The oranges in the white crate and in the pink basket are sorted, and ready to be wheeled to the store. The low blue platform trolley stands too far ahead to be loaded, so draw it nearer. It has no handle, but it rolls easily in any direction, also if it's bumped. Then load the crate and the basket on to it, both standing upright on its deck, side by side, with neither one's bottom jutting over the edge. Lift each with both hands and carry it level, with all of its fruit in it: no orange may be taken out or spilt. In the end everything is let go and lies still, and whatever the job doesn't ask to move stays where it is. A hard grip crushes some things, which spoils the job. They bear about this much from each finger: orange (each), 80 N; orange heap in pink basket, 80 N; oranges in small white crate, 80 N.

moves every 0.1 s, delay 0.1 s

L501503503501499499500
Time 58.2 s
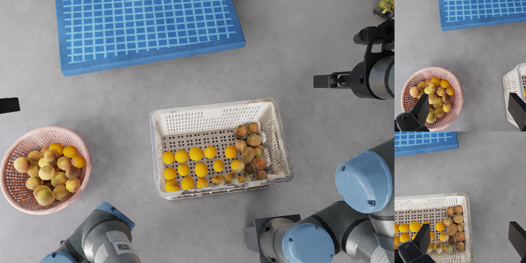C571 R586646332498589546600498507087 L395643313495588546600501509088

L502507506
L505516515502496496500
L507522521503495494500
L510533530505492491500
L513538535506492490500
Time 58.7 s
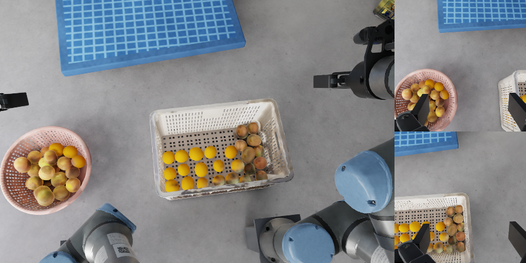C571 R586646332498589546600498507087 L397650318497587549599495515088

L516548543507489488500
L516551547507489487500
L517554550508488486500
L517553550508488486500
L518554549508487486500
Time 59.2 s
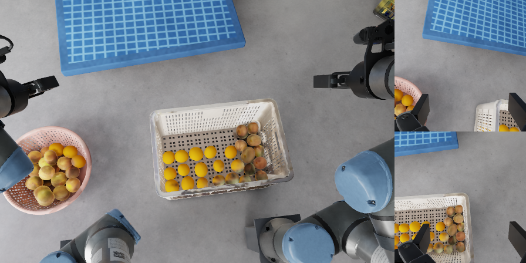C571 R586646332498589546600498507087 L404671338504581558592474529088

L517554549508487486500
L517554549508488486500
L517555550508488486500
L517555549508488486500
L517554549508488486500
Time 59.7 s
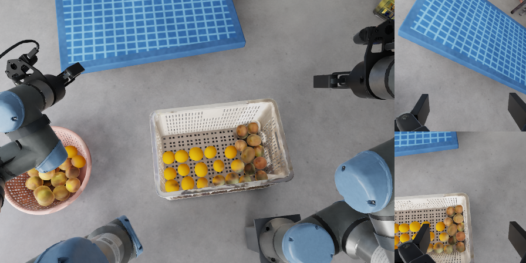C571 R586646332498589546600498507087 L412696361508571570577451541088

L517554548507488486500
L517554550507488486500
L517554550508488486500
L516554550508488486500
L516555549508487486500
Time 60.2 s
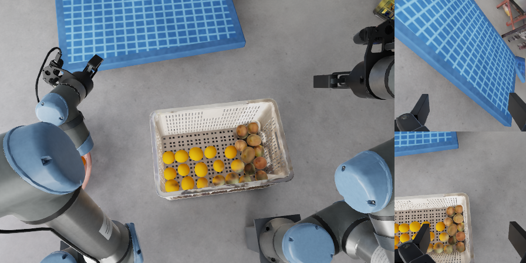C571 R586646332498589546600498507087 L420720383509560579555431547088

L516554549508487487500
L517555549508488487500
L517555548508488487500
L516556547507489487500
L517556546507489487500
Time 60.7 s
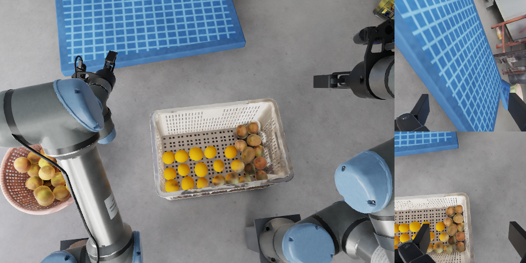C571 R586646332498589546600498507087 L427745405504549587529416545088

L516557545507490488500
L517559544506490489500
L517561541506491490500
L517562539505492491500
L516560532504494493500
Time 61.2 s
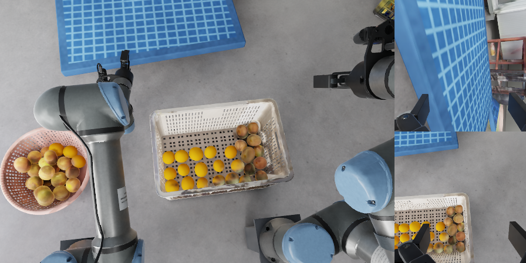C571 R586646332498589546600498507087 L435771425498539592506408539088

L515556527503495495500
L512547519501497497500
L510540514
L506527507
L505519504
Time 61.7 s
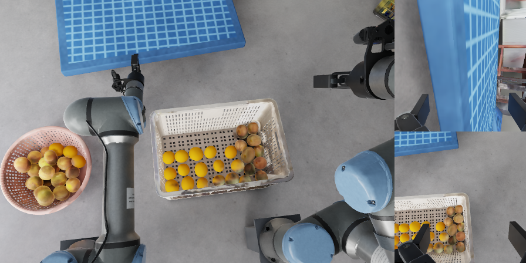C571 R586646332498589546600498507087 L441793436495537593498407537088

L502509502
L502504501
hold
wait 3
L502502504
L505504508
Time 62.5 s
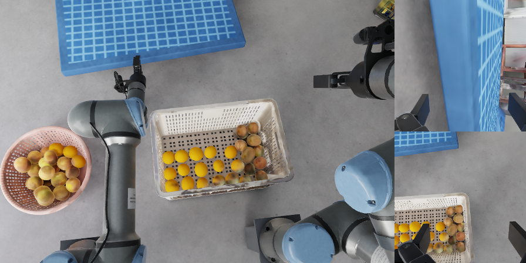C571 R586646332498589546600498507087 L442797436495537593498407537088

L511508517501500499500
L515511522
L518513527
L518514527
L516512523
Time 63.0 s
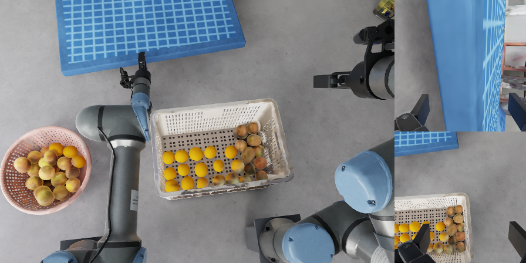C571 R586646332498589546600498507087 L447800445495536593498407536088

L512510518
L509507513
L507506511
L505504506
L502502502
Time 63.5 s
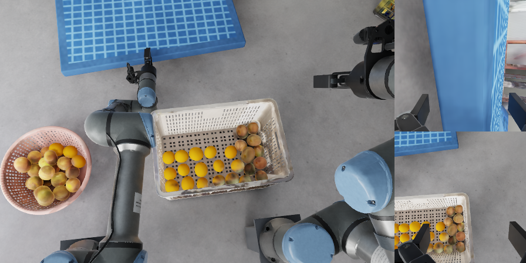C571 R586646332498589546600498507087 L452804453495536593498407536088

hold
hold
hold
hold
L500500501500500500460
L500499501500500500460
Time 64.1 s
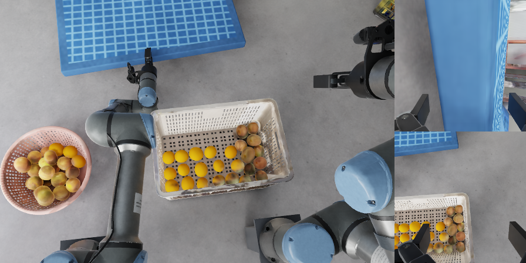C571 R586646332498589546600498507087 L453804453495536593498407536088

L500498501500500500460
L499499500500500500460
L497498495500500500460
L495498490500501500460
L493498486500501500460
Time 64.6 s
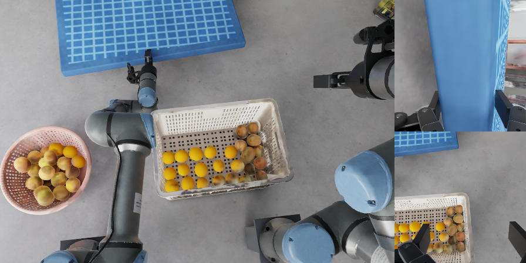C571 R586646332498589546600498507087 L452804452495536593498407536062

L492498487
L492497486
L492497486501501500490
L492497486
L494497492
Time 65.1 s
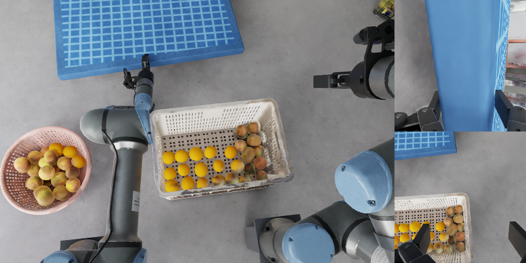C571 R586646332498589546600498507087 L449804445497536593498407536062

L495497491
L495497490500501500490
L494497485
L494497486
L495496485
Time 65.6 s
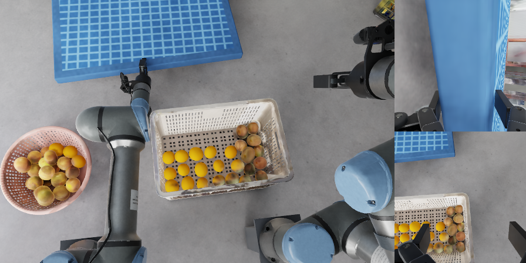C571 R586646332498589546600498507087 L447804439498536593498407536062

L494496486500501500490
L494496486
L496497491
L497496491
L498496490
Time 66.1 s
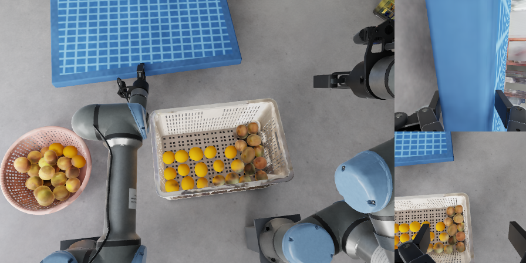C571 R586646332498589546600498507087 L445804432499537593499407537062

L497496485
L497496485
L497496485501501500490
L497495486
L498495486
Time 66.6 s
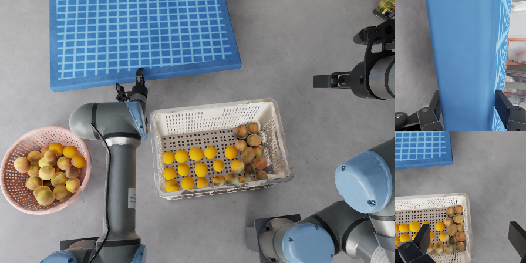C571 R586646332498589546600498507087 L444804425499537593499407537062

L498495491
L499495491
L499495490
L500495486
L501495486
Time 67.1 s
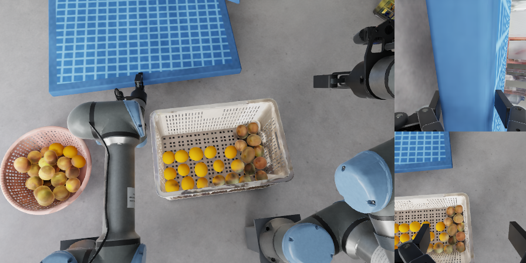C571 R586646332498589546600498507087 L444804419500537593499407537062

L501495486
L501495486
L500495486
L500495491
L500495491
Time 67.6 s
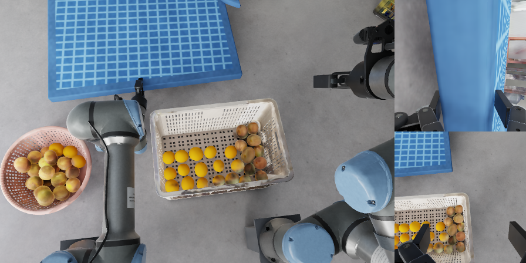C571 R586646332498589546600498507087 L445804412500537593499407537062

L501495490
L501495485
L501495486
L502495486
L502495487
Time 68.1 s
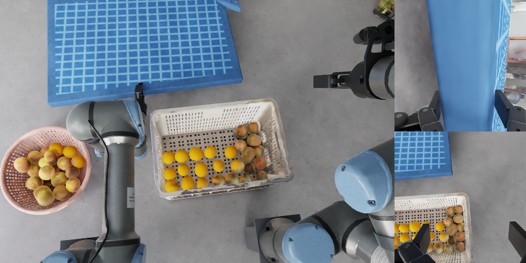C571 R586646332498589546600498507087 L445804405500537593499407537062

L502495487
L501495491
L501496492
L501496493
L501495491
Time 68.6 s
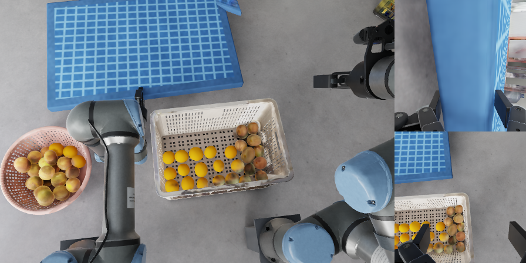C571 R586646331498589546600498507087 L445804400499537593499407537062

L501496492
L501496493
L501496495
L501497494
L501497495
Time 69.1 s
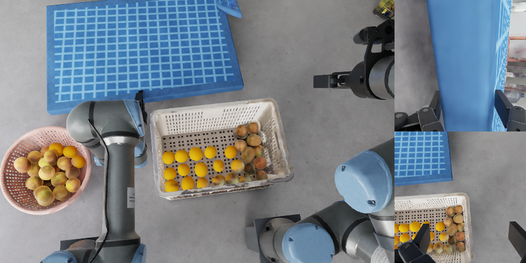C571 R586646331498589546600498507087 L446804396499537593499407537062

L501497495
L501498496
L501498496
L501498497
L501498497
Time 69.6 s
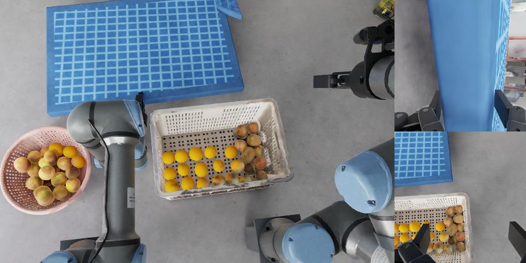C571 R586646331498589546600498507087 L446804394499537593499407537061

L501498498
L501498497
L501498497
L501499497
L500499498
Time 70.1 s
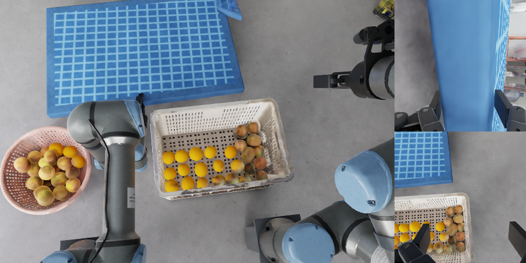C571 R586646331498589546600498507087 L446804392499537593499407537061

L500499498
L500499498
L500499498
L500499497
L501499497
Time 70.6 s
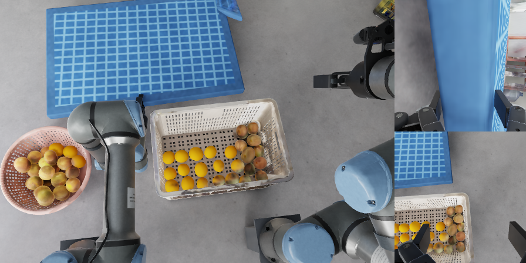C571 R586646331498589546600498507087 L446804391499536593499407536061

L501499497
hold
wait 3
L500500500
hold
hold
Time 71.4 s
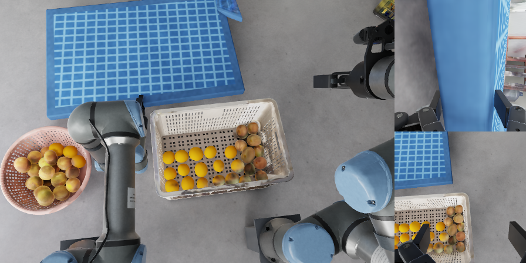C571 R586646331498589546600498507087 L446804390499536593499407536061

hold
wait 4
R500500500500500500460 L500500500500500500527
R500500500500500500460 L500500499500500500527
R497502500500500500460 L500498495500500500527
R495503500500499500469 L500497491499500500522
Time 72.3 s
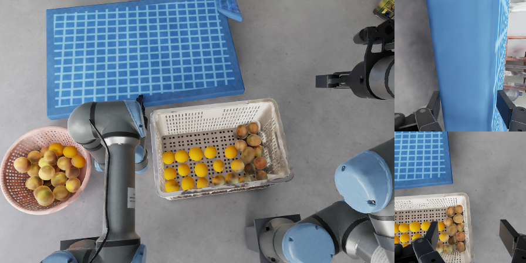C571 R586646331498589546600498507063 L447804390500536593499407536072

R489508500499499500484 L500492479499500500510
R485511500499498501493 L500488471
R477515500 L499477468
R474517500499498501500 L498468473499500501500
R469520500499497501500 L495450483498501502500
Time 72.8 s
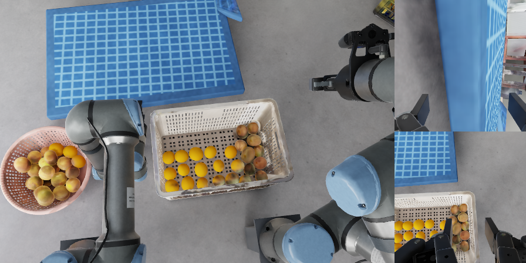C571 R579650332496589545600499509040 L447798379500537593499407537088

R467523501499496501500 L494440491498502502500
R459528501498496501500 L489430495497503502500
R455531501498496501500 L487428494496503503500
R448535500497495502500 L480434487495504504500
R446537500498494502500 L476443483494504505500
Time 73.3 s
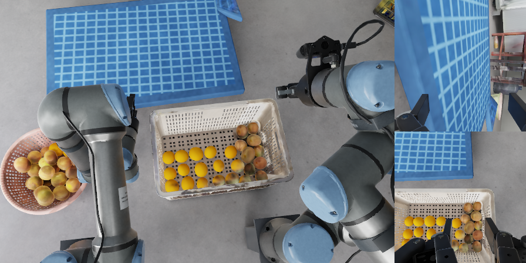C571 R561662332492590543599502515040 L442770375502541591504409541088

R440540500497494502500 L467460474493505505500
R439542500497494502500 L463470470493505505500
R437543501497494502500 L457486463493506505500
R436544500497493502500 L455495460493506506500
R435544500497493502500 L452504457492506506500
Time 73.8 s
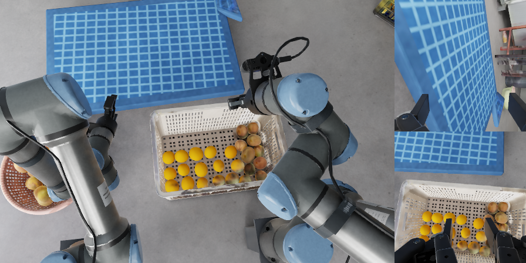C571 R534680333485591538597506525040 L426755362506550586516414549088

R436544500497494502500 L451507456492506506500
R436544500497494502500 L450508455492506506500
R436544500497494502500 L451509454492506506500
R436544500497493502500 L451508454492506506500
R436543500497493503500 L451509455492506506500
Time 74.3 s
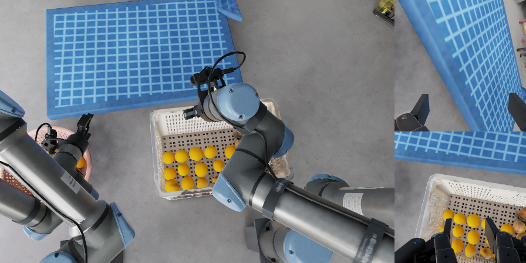C571 R505700333478592531593510534040 L404758342508561579529423557088

R436543500497493503500 L451508455492506506500
R435543500497494502500 L451509455492506506500
R435543500497494502500 L451508454492506506500
R435543500497494502500 L451508455493506506500
R436544500497493502500 L451508454493506506500
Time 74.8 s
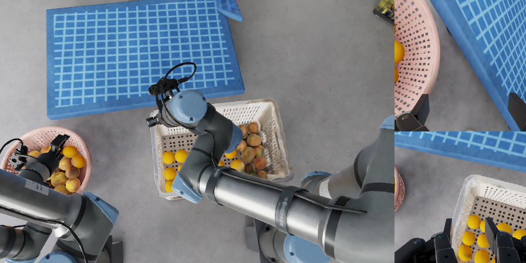C571 R476720334472593525589516543040 L381762322509571569542434562088

R435543500497493502500 L451508455492506506500
R436543500497493502500 L450509454492506507500
R436543500497493503500 L450509455492506507500
R436544500497493502500 L451509454492506506500
R435544500497494502500 L451508455492506506500
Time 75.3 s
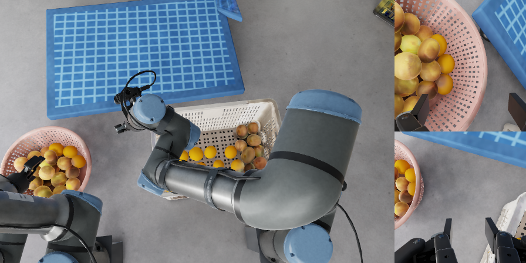C571 R446739334466593517583521551040 L358766302508580560554446565088

R435544499497494502500 L451509454492506506500
R436544499497494503500 L452510455492506506500
R437545500497493502500 L453512457492506505500
R439546500497494502500 L455513460492505505500
R441550500498494501500 L459519466493505505500
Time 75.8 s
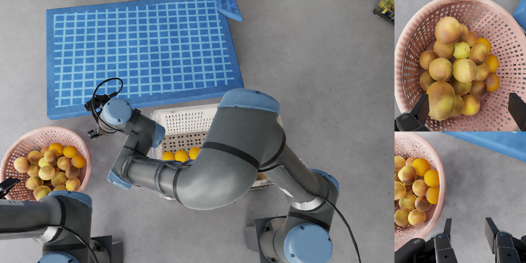C571 R417759335461592509577527558040 L336771282505587549565460565088

R443552499498495502500 L463524471494505505500
R449552500498495501500 L470530482495504504500
R455550500498497501500 L476533489496503503500
R467544500 L487534500497502501500
R475539500 L493532505
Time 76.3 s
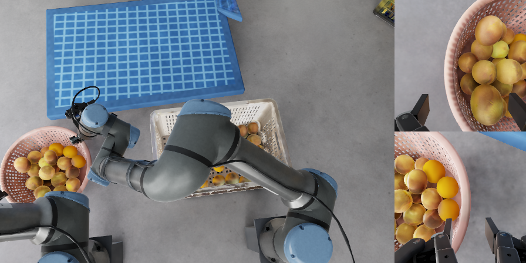C571 R394781335459591504572530562040 L320782273501591541571470563088

R487528500 L499524508
R491520500 L501518506
R497509500 L502509504
R498504500 L502505502
hold
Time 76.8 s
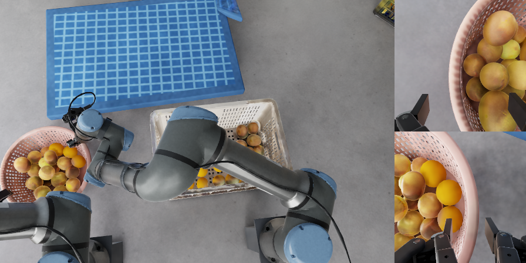C571 R388791335459591503572530562040 L319791275502591541572471563088

hold
hold
R499506500500499500500 L502505501500500500460
R497511500 L502510503500500500460
R492521500 L501521507500500500460
R488528500 L500529511500500499467
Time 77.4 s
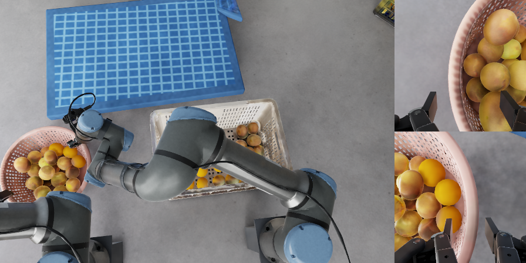C571 R387794335459591503572530563040 L320793276501591541572471563065

R485534500 L501534514500500499482
R485534500 L501534515500500500493
R487529500 L501529513
R490523500 L501524510
R493517500 L501517507
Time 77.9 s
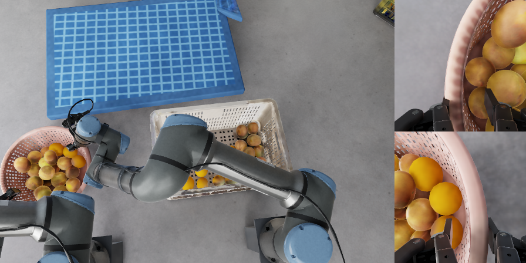C571 R381808336459591503572530563040 L320807282502591541572471563040

R494514500 L501514506
R496508500 L500508504
R498504500 L500503502
hold
hold
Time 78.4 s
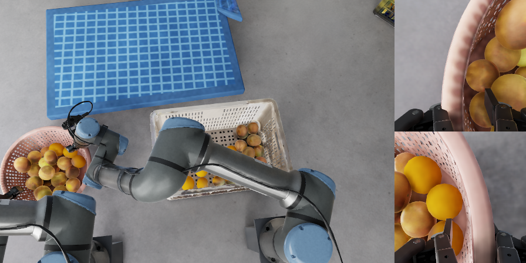C571 R379812336459591503572530563040 L320812283502591541572471563040

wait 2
R500499500500499500460 L500499500500500499460
R500499500500499500460 L500499500500500500460
R499498499500499500461 L500498501500500500461
R498497499500500501477 L500498501500500500475
R497495497499500501491 L504498502501500499489
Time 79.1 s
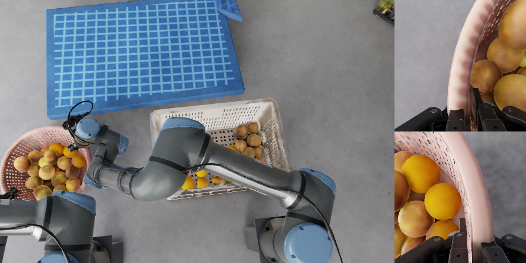C571 R380812336459591503572530563009 L319811283501592540572472563010

R496494496499500501492 L504498502501500499492
R496494496499499501492 L504498503501500499492
R496494497 L503499502500500499492
R496494497 L502499502
R496494497 L502500501
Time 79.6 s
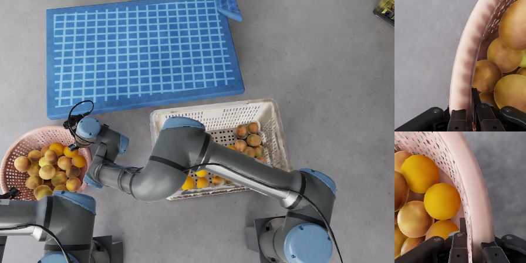C571 R380813336459591503572530563009 L320811283501592540572471563008

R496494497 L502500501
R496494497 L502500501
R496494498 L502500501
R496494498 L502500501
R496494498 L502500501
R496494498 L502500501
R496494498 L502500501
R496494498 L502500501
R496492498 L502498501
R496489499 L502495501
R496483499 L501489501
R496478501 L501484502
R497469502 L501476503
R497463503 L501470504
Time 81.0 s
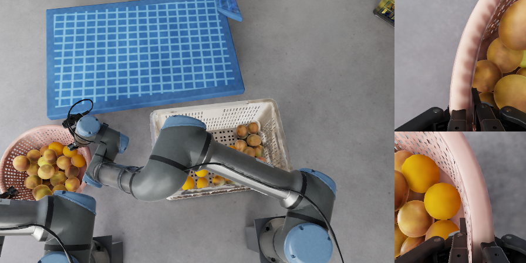C571 R381809336459591502571530563008 L320807283501592540572471563008

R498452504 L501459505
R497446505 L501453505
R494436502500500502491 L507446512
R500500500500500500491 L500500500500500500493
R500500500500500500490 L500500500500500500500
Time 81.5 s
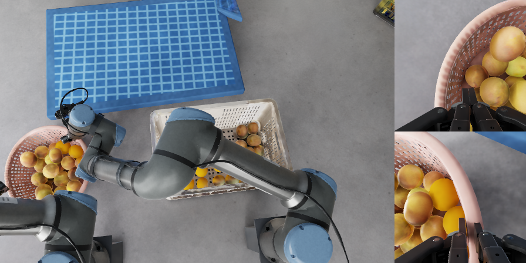C571 R381790339459591503572530563008 L320788286501592540572471563001

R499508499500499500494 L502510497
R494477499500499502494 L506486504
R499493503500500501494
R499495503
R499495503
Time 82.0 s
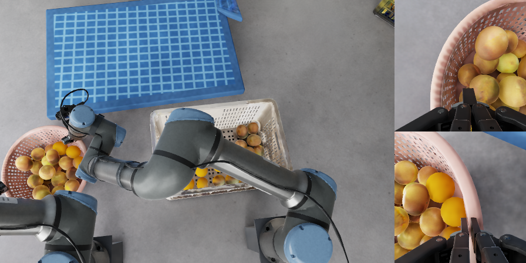C571 R381792338460592502572530563005 L320789285501591540572471563000

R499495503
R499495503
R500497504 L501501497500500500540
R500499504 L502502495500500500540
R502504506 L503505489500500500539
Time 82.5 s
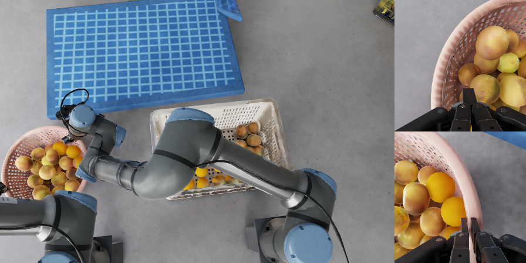C571 R382792338460591502572530563005 L320790285502591540572471563007

R504509506 L504506486500500500528
R505511507 L504507484500500500516
R505511506 L504506485
R504509505 L503505488
R503507505 L503504490
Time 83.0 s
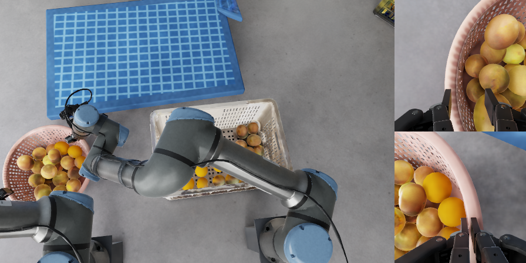C571 R383796340459591502572530563005 L321792279502591540572471563040

R502504504 L502503493
R501504504 L502503494
R501502503 L501501497
R500501502
R500499501
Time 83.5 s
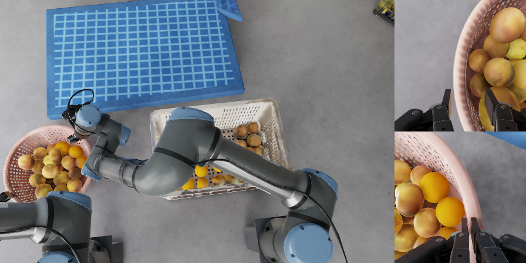C571 R384799341459591502572530563005 L322793276502591540572471563040

hold
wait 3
R500499501500500500535 L500500500
R500499501500500500535
R500500501500500500535 L500501500
R500500498500500500523
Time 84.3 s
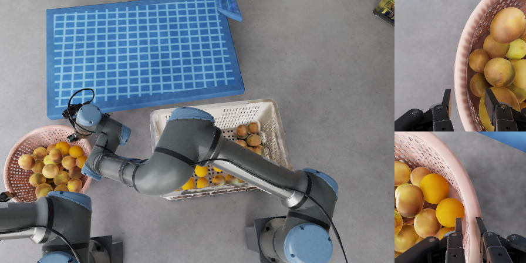C571 R384798342459591502572530563023 L322793276502591540572471563040

R500503498500500500510 L500505502
R500506497 L500508504
R499514495 L500518508
R500522493 L501525511
R500526492 L501531514
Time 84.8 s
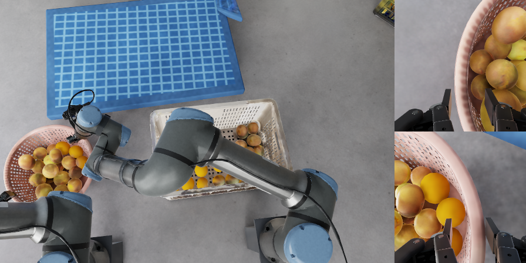C571 R384801341459591502572531563040 L322797278501591540572471563040

R500525492501500500500 L501531514501500499500
R500521493 L501526512
R500518494 L501522509
R501515496 L501515507
R501513496 L500514506
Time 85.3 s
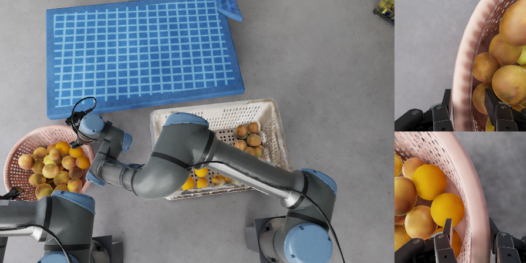C571 R383809338458591503571530563040 L322809282502591541572470563040

R501508498 L501507504
R501505498 L500504502
R501503499
R501504499
R501504499
R501504499
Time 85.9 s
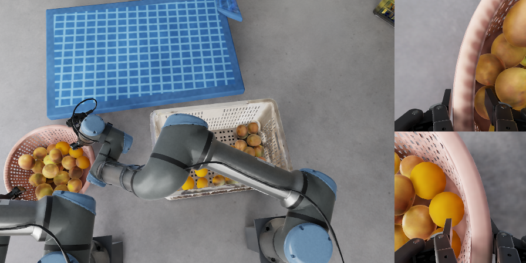C571 R383811338458591503571530563040 L322812284502591541572470563040

R501503499
R501502499
hold
hold
hold
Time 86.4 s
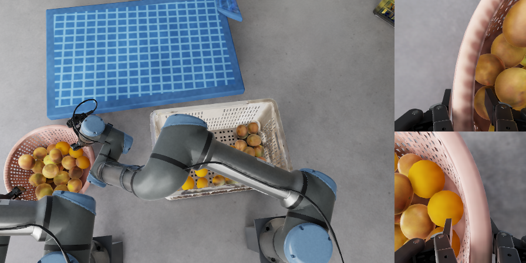C571 R384812338459591503572530563040 L322812284502591541572470563040

hold
R500499500500500500460 L500499500500500500460
R500499500500500500460 L501499501500500500460
R499498499500500500461 L501498501500500500460
R498497499500500500476 L500497501500500500475
R499496500500500500491 L499496500500500501489
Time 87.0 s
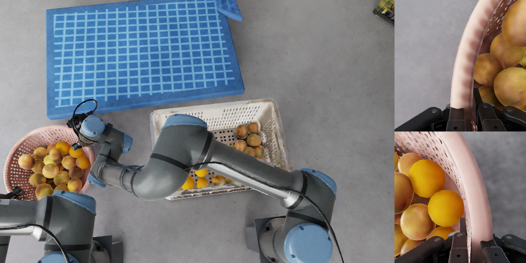C571 R384812337459591503572530563007 L323812284503591541571470563010

R499495501500500500494 L499496500500500501490
R499495500500500501493 L499497500500500501491
R498495501500500501493 L498497500500500500491
R498495501 L498498500
R498495501 L498498500
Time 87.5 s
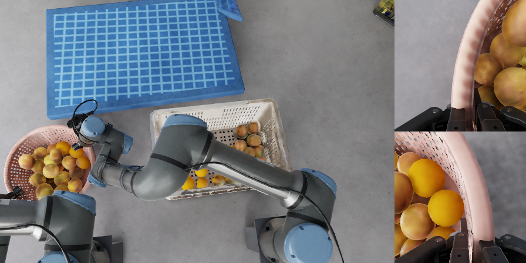C571 R384812337459591503572530563006 L323811284503591541571470563009

R498495501 L498499500
R498496501 L498499500
R498496501
R498497501
R498498501
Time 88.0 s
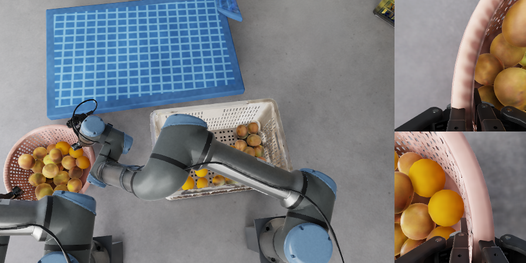C571 R384811337459591503572530563006 L323811284502591541572470563010

hold
hold
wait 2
R501497500 L500497500
R501494501 L500494500
R501486502 L501486501
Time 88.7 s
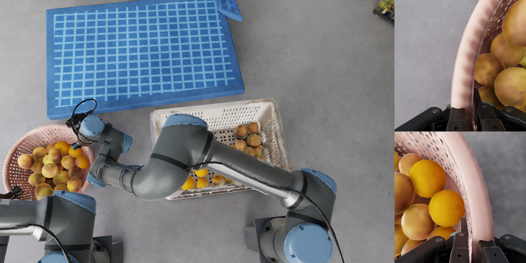C571 R383810337458591503571531563006 L322810284502591541572470563010

R501481503 L501481502
R502473504 L501473504
R502469504 L501469504
R502470504 L501470504
R501474503 L501474503
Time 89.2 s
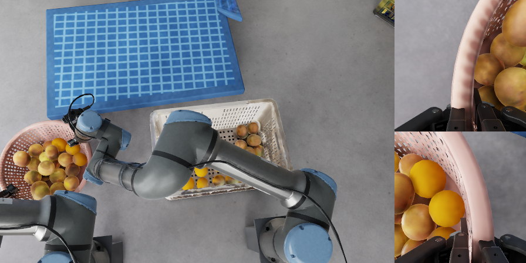C571 R383800339458591503571531563006 L323800285502591541571470563010

R501483502 L501483502
R501488502 L500488502
R502495501 L501495501
R502498501 L501497501
R501500500
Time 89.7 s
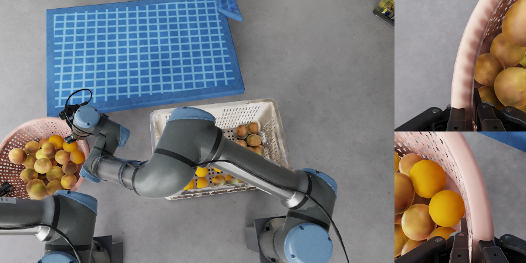C571 R384793339458591503571531563006 L323793286502591541572470563010

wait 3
R501496501 L500497501
R501493501 L500493501
R501484503 L501484503
R501478504 L501478504
R502468507 L501469509500501500491
R503463509500501500493 L501464512
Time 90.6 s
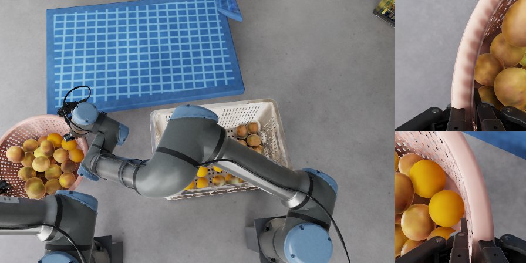C571 R384787340459591503572530563006 L323787287502591541572470563010

R505457515500503500493 L501458522500503500491
R507455520500504500493 L501456528500504500491
R511459527500506500493 L500460541500507500491
R513464530500507500493 L500465547500507500491
R515474534500509500493 L500475556500509500491
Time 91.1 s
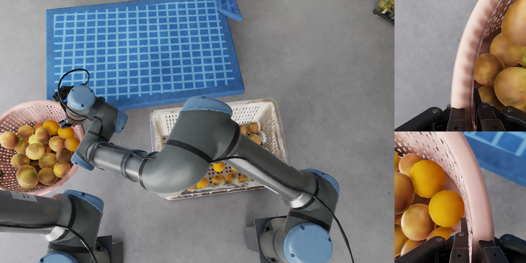C571 R387769349459591506575530559006 L324769299505591541575470558010

R515480535500510500493 L500480559500510500491
R515488537500511500493 L500489563500511501491
R516492537500511500493 L501494563500511500491
R515497536500511500493 L502499563500511500491
R515499535500511500493 L502500563500511499490
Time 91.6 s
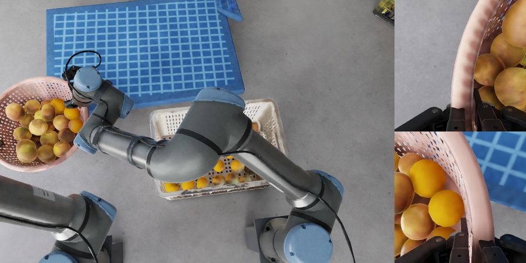C571 R395761365461591512584530546006 L324762326511591540584470546010

R514502535500511500493 L503502564500511500490
R514502534500511500493 L503502564500511499490
R513503534500511500493 L504502564500511500490
R513502533500511500493 L505502564500511499490
R512502533500511500493 L506502564500511500490
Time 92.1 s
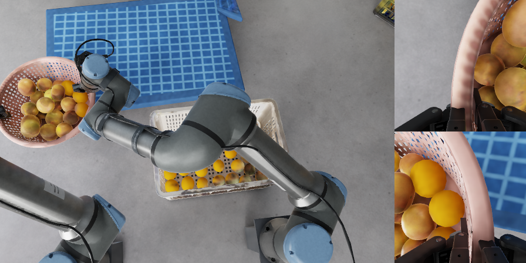C571 R402761381463591519590530531006 L325761355518591537590470530010

R511502532499511500493 L506502563500511500490
R511502533499511500493 L506502563500511500490
R510502532500511500493 L507502563500511499490
R510502532500511500493 L508502564500511499490
R509502532500511500493 L508502564500511500490
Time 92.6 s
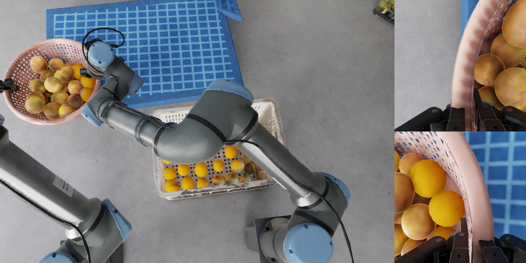C571 R408761397467591525594530515006 L327761384524591534594470515010

R509504532500510501493 L509504564500511500490
R508505531500510500493 L509505563500511500490
R507508529500510500493 L509509558500510499490
R506510527500510500493 L509510554500510500490
R504515521500507500493 L508515543500508500490
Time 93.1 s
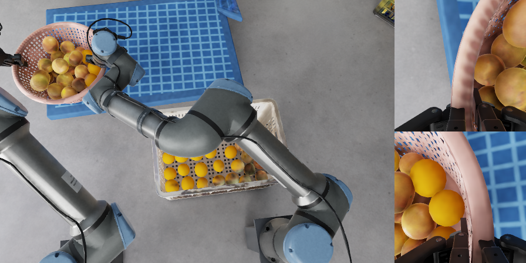C571 R412762411472591530595530499006 L331763412529591530595470499010

R503518518500506500493 L508518535500506500490
R501520510500503500493 L506521520499503499490
R500520505 L505521512
R499516500 L503517504
R498512500 L502513502
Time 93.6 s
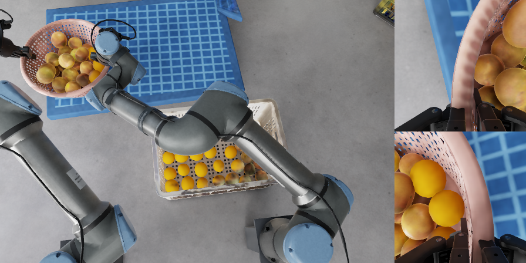C571 R414770417474591532595530493006 L333770423531591527595470493010

R498508499 L502508501
R498507499 L502507501
R498505499 L503506500
R498503499 L503504500
R498502499 L502502501
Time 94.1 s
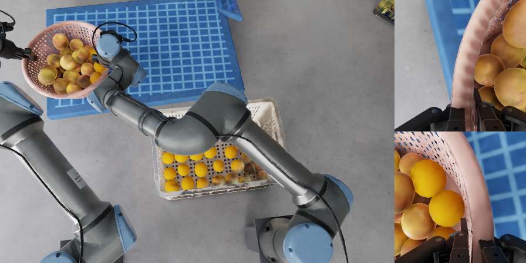C571 R414773417474591532595530493006 L333773424531591527595470493010

R498501499 L502501501
R498501499 L502501501
R498501499 L502502500
R498501499 L502502500
R498501499 L502502500
R498500499 L502502500
R498500499 L502502500
R498500499500500501533 L502501500500501500530
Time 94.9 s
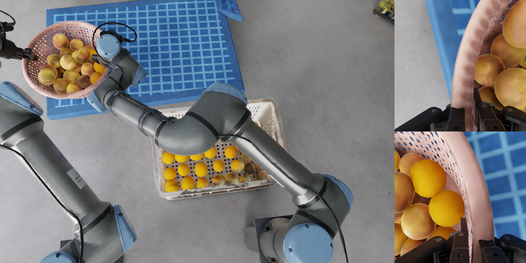C571 R414773417474591532595530493006 L333773424531591527595470493010

R498500499500500501533 L502501500500501500530
R499496497500500501533 L501497499500501500530
R503495495499500499522 L499493497500500500521
R507484491499500499510 L494482493500500500509
R509475489 L490473490
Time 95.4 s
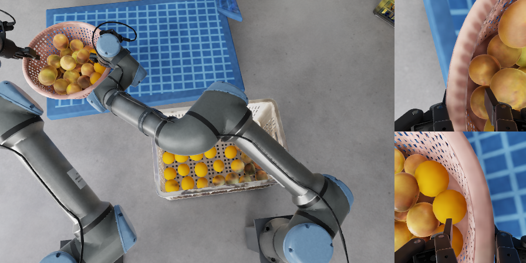C571 R414770417473591532595531493039 L333772423531591527595470492040

R513463484 L486460487
R514456483 L484454484
R522457479 L491454480
R528462478 L499460477
R542471473499499498500 L515469471499499501500
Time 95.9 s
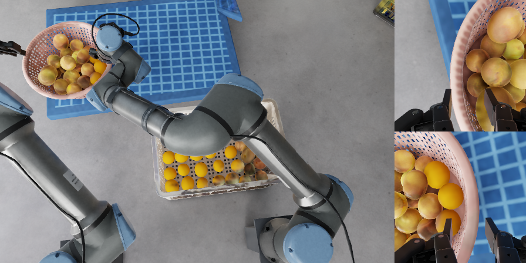C571 R420753409473591532595530493040 L328754417531591527595470492040

R550476472498499497500 L524474466498499502500
R562485469498498496500 L539483461497498503500
R565490469498498497500 L547488460498498503500
R569497468498497496500 L553496459498498504500
R569500469498498496500 L554498459498498504500
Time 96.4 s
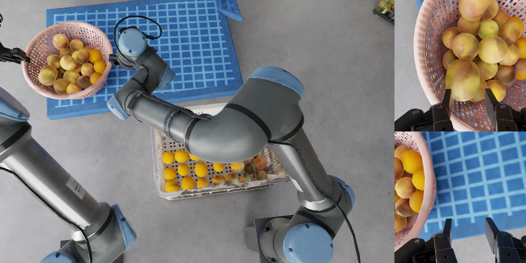C571 R445743396476593529596526495040 L343744401527593525596473495040

R569502469498498496500 L556500459497499504500
R570502469498498497500 L556500459498498503500
R570502469498497496500 L556500459498498503500
R570502469498497496500 L556500459498498503500
R569502468498498496500 L556500459497498503500
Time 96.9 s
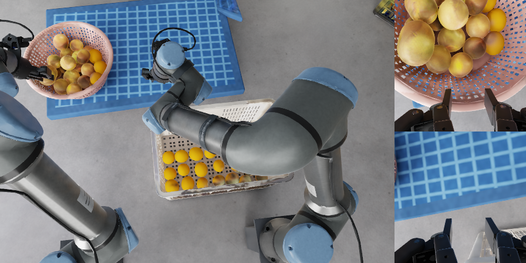C571 R475743381481595526598520498040 L368744382521595523598479499040

R569502468497498497500 L556500459497498503500
R569502468497498496500 L556500459498498503500
R569502469498497496500 L556500459498499504500
R570502469498498496500 L556500459498499504500
R570502469498498496500 L556500460497498504500
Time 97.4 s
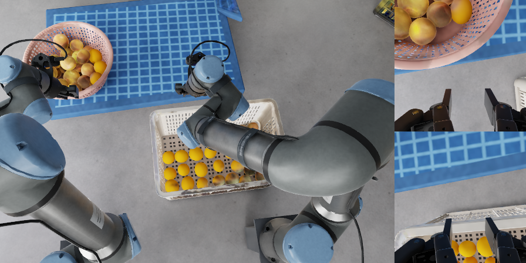C571 R506743367485596522599515501040 L394744363516597521599484502040

R570501468497498496500 L556501459498498503500
R569502467498497496500 L556501459498498503500
R570502468498497496500 L556501459498498503500
R569502468498498496500 L556500460497498504500
R570501468497498497500 L556500459497498504500
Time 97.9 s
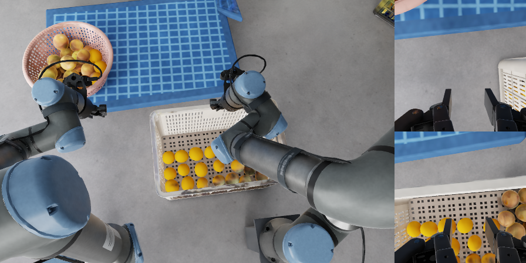C571 R537743352490598519599509505040 L419744344510598518599489505040

R569502467497498497500 L556500459498498503500
R569502467497497496500 L556500459498498503500
R569502467498497496500 L556500459498498503500
R570503468498498496500 L555501459498498504500
R570504468498498496500 L555503459498498503500
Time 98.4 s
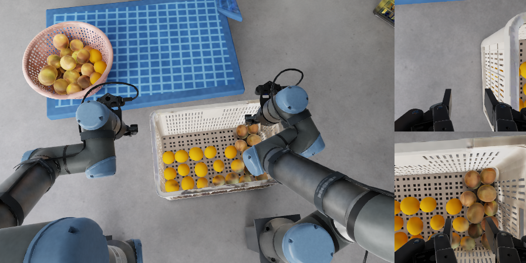C571 R568743338494599515600504509040 L445743326504599515599495509040

R563509470497498496500 L551508463498499503500
R558513472498498497500 L547512466498499503500
R543521478498499498500 L534519474498499503500
R531524483 L524523481
R515523491 L511522490
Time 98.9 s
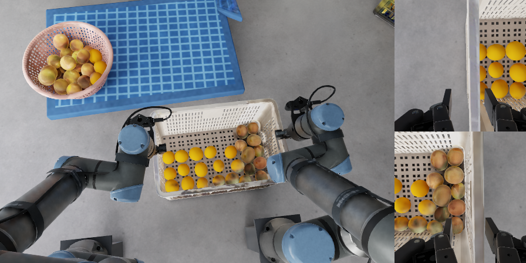C571 R593747326498599513599500511040 L465748311499599513599499511040

R508518494499499499500 L505518495
R502511497 L500510498
R502506497 L500505499
R501502498
R501502498
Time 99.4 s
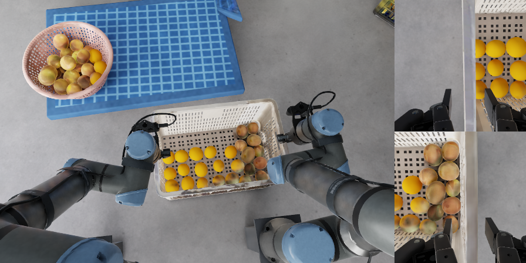C571 R596753325499599512599499512040 L468753309499599512599499511040

R501502498
R501502498
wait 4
R501505501 L501504500
R502509502 L502509500500499500500
R503521503 L504520501
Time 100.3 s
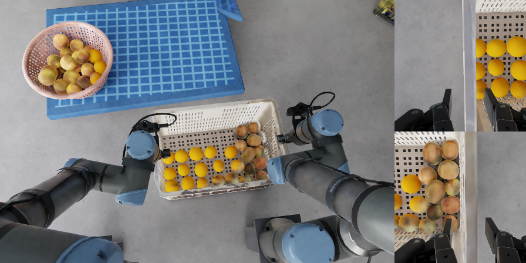C571 R596754325499599512599499512040 L468754309499599512599500511040

R503528504 L504528502499498500500
R502535504 L502534502
R501535505 L500535504
R500530504 L500530503
R499524503 L499525503
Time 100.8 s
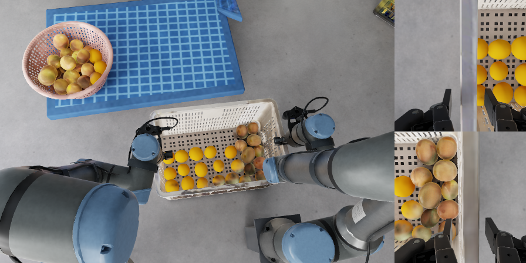C571 R597767326500599512599499512040 L469767310499599511599500513040

R499517502 L500517502
R499515502 L499514502
R499508502 L500507501
R499503501 L500503501
hold
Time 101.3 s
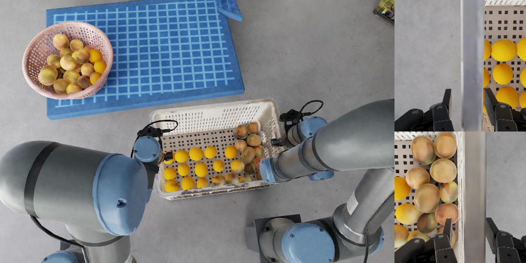C571 R597774327500599512599499512040 L468774310499599511599500513040

hold
R499499501500500500460 L500499500501500500460
R499498501500500500460 L501499500501500500460
R498498501500500500461 L501499500500500500461
R498498500500500500476 L501498500500500501475
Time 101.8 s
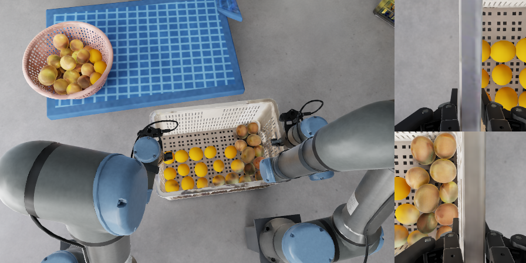C571 R597774327500599511599499512023 L469774311499599512599500513024

R498497501501500500477 L501497500500500500477
R499496501501500501477 L501497500500500500477
R499497502 L502497501500500499477
R500498502 L501497502
L501497503
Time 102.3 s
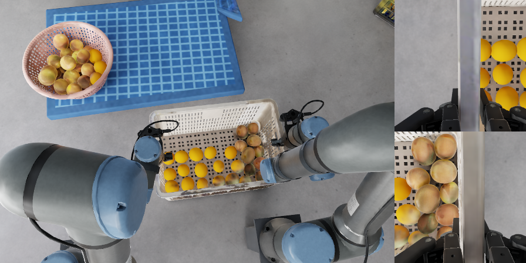C571 R597773327499599512599499512023 L469774310498599511599501513023

L501498503
R500499502 L501498502
R500499502 L501498502
R499499502 L501498502
L500499502
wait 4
R499496502 L500496501
R500492502 L500492501
R499483503 L499483502
R499477503 L499477503
R499466505 L498467504
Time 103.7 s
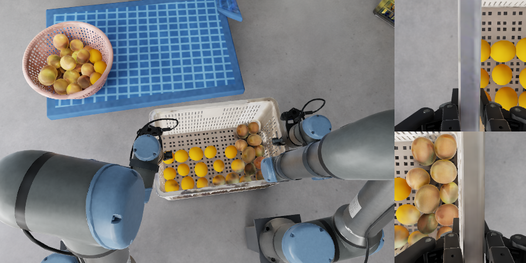C571 R597770327499599512599499512023 L469770311499599511599500513023

R499461506 L498461505
R498452508 L497452507
R498448508 L497448508
R496445514 L494446513
R494447518 L493448517
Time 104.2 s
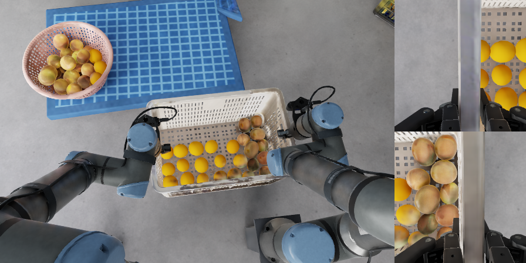C571 R596750329499599512599500512023 L468750313499599511599500513023

R490452528 L489452526
R489456532 L487456531
R485463541 L484464539
R484468544 L483470542
R482477549500499499490 L481478546
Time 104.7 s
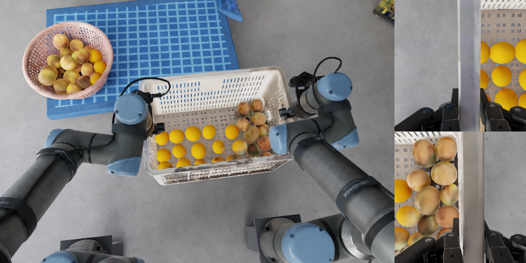C571 R591731343499599512599500512023 L463731326499599511599500513023

R482483550 L481483547
R481489552 L480489549
R481492552 L480492550
R481496552 L480497550500499500490
R481497552 L480499550
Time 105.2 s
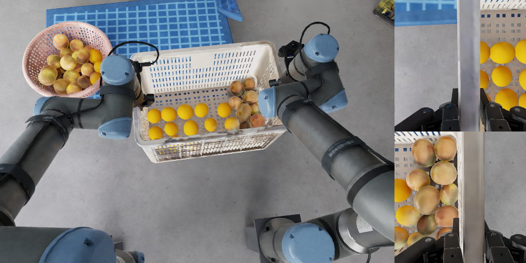C571 R583725365499599511599499513023 L455724348499599511599500513023

R481499553 L480500550
R480499553 L480500550
R480499553501499500490 L480500550
R480499552 L480500550
R480498553 L480500550
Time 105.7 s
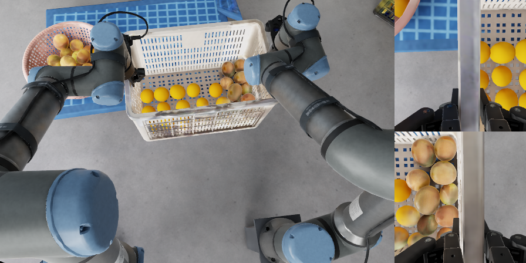C571 R575725389499599512599499513023 L446724371499599511599500514023

R480499553 L480500550500499501490
R480498553 L480500550
R480499552 L480500550
R480499552 L479500550
R480499552 L480500550
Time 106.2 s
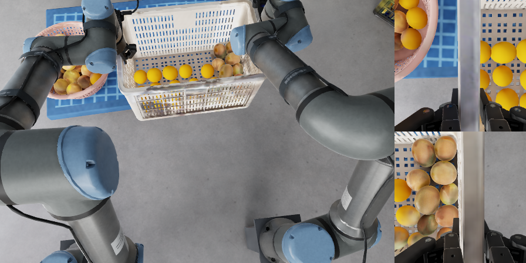C571 R566725413499599512599499514023 L438725393498599511599501515023

R480500553500499500490 L480501550
R480501553 L480502550
R480504551 L480506548500499500490
R481506548 L481508546
R484511540 L484513538
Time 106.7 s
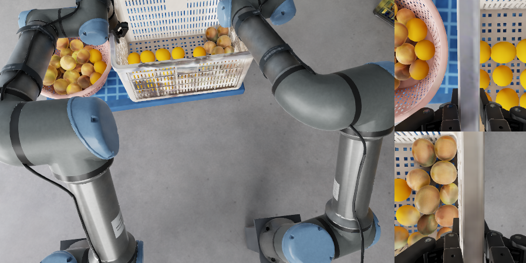C571 R558726436499599511599499515023 L430726416498599511599501515023

R487514533 L487515531
R492517519 L492518518
R495516511 L496517510
R498512504 L498514503
R498508503 L499510502
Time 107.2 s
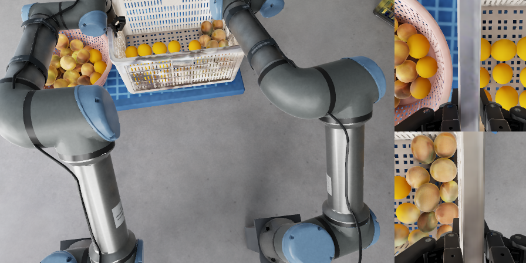C571 R554734446499599511599499515023 L426733426498599511599501516023

R499504502 L499506501
R499504501 L499506501
R499501501 L499503500
L499502500
R499499501 L500501500
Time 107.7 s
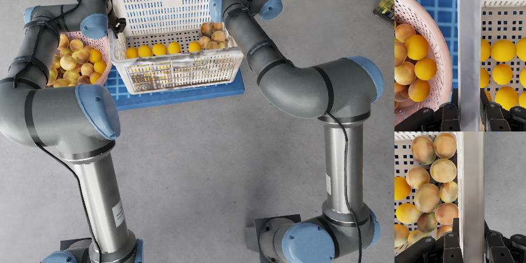C571 R554736447499599511599499515023 L426736427498599511599501516023

R499499501
R499499501
R499499501
R499499501
R499499501
R499498501501499500540 L499501500500500500540
R499498501500499500540 L500500499500500500540
R499493500500500500540 L500495499500500500540
R501490498499500500540 L500490498500500500540
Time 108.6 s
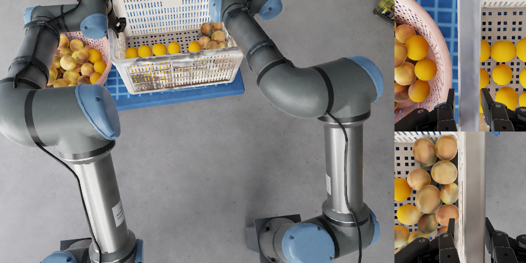C571 R553735448499599512599499516039 L426736427498599511599501516038

R501479495500500500540 L500475497500500500540
R501466495500500500530 L501463496500500500532
R504452492500500500518 L499450492500500500520
R506447490499500500505 L497444489500500500509
R517447482 L487444478
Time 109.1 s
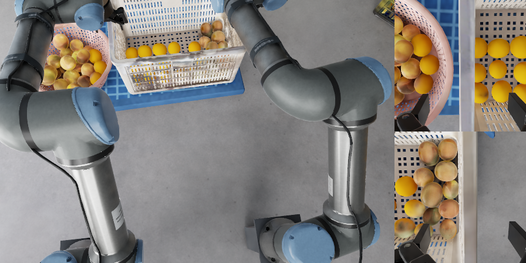C571 R554721445499599512599499515087 L426722425498599511599501516087

R528451477 L479448470
R533463475 L475460466
R530472478 L477469470
R522484484 L483481478
R517490488 L488487484
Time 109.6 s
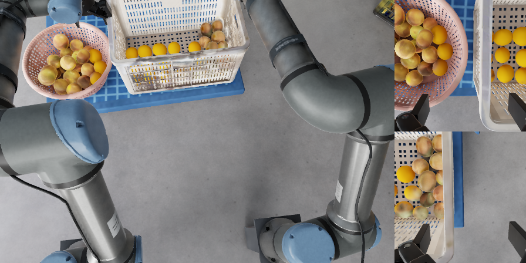C571 R564702436499599512599500515087 L417703413498599511599501516087

R509497494 L495494492
R505500496 L498497496
R502501499
R502501499
hold
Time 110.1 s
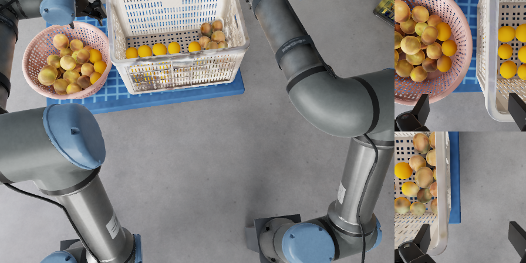C571 R567701434499599512599500515087 L414701410498599511599501516087

hold
hold
hold
hold
hold
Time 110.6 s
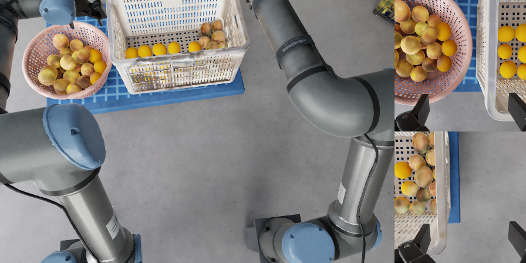C571 R567701434499599511599499515087 L414701410498599511599501516087

hold
hold
hold
hold
hold
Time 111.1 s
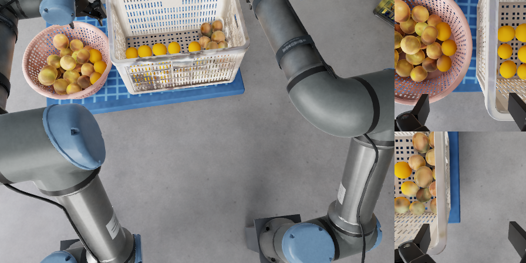C571 R567701434499599511599499515087 L414701410498599511599501516087

hold
hold
hold
hold
hold
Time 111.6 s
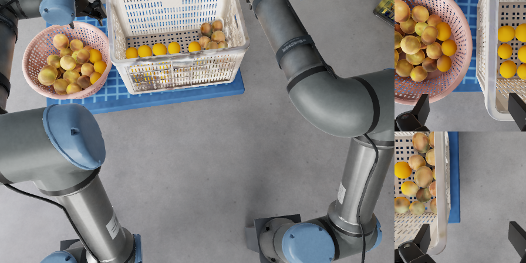C571 R567701434499599511599499515087 L414701410498599511599501516087

done
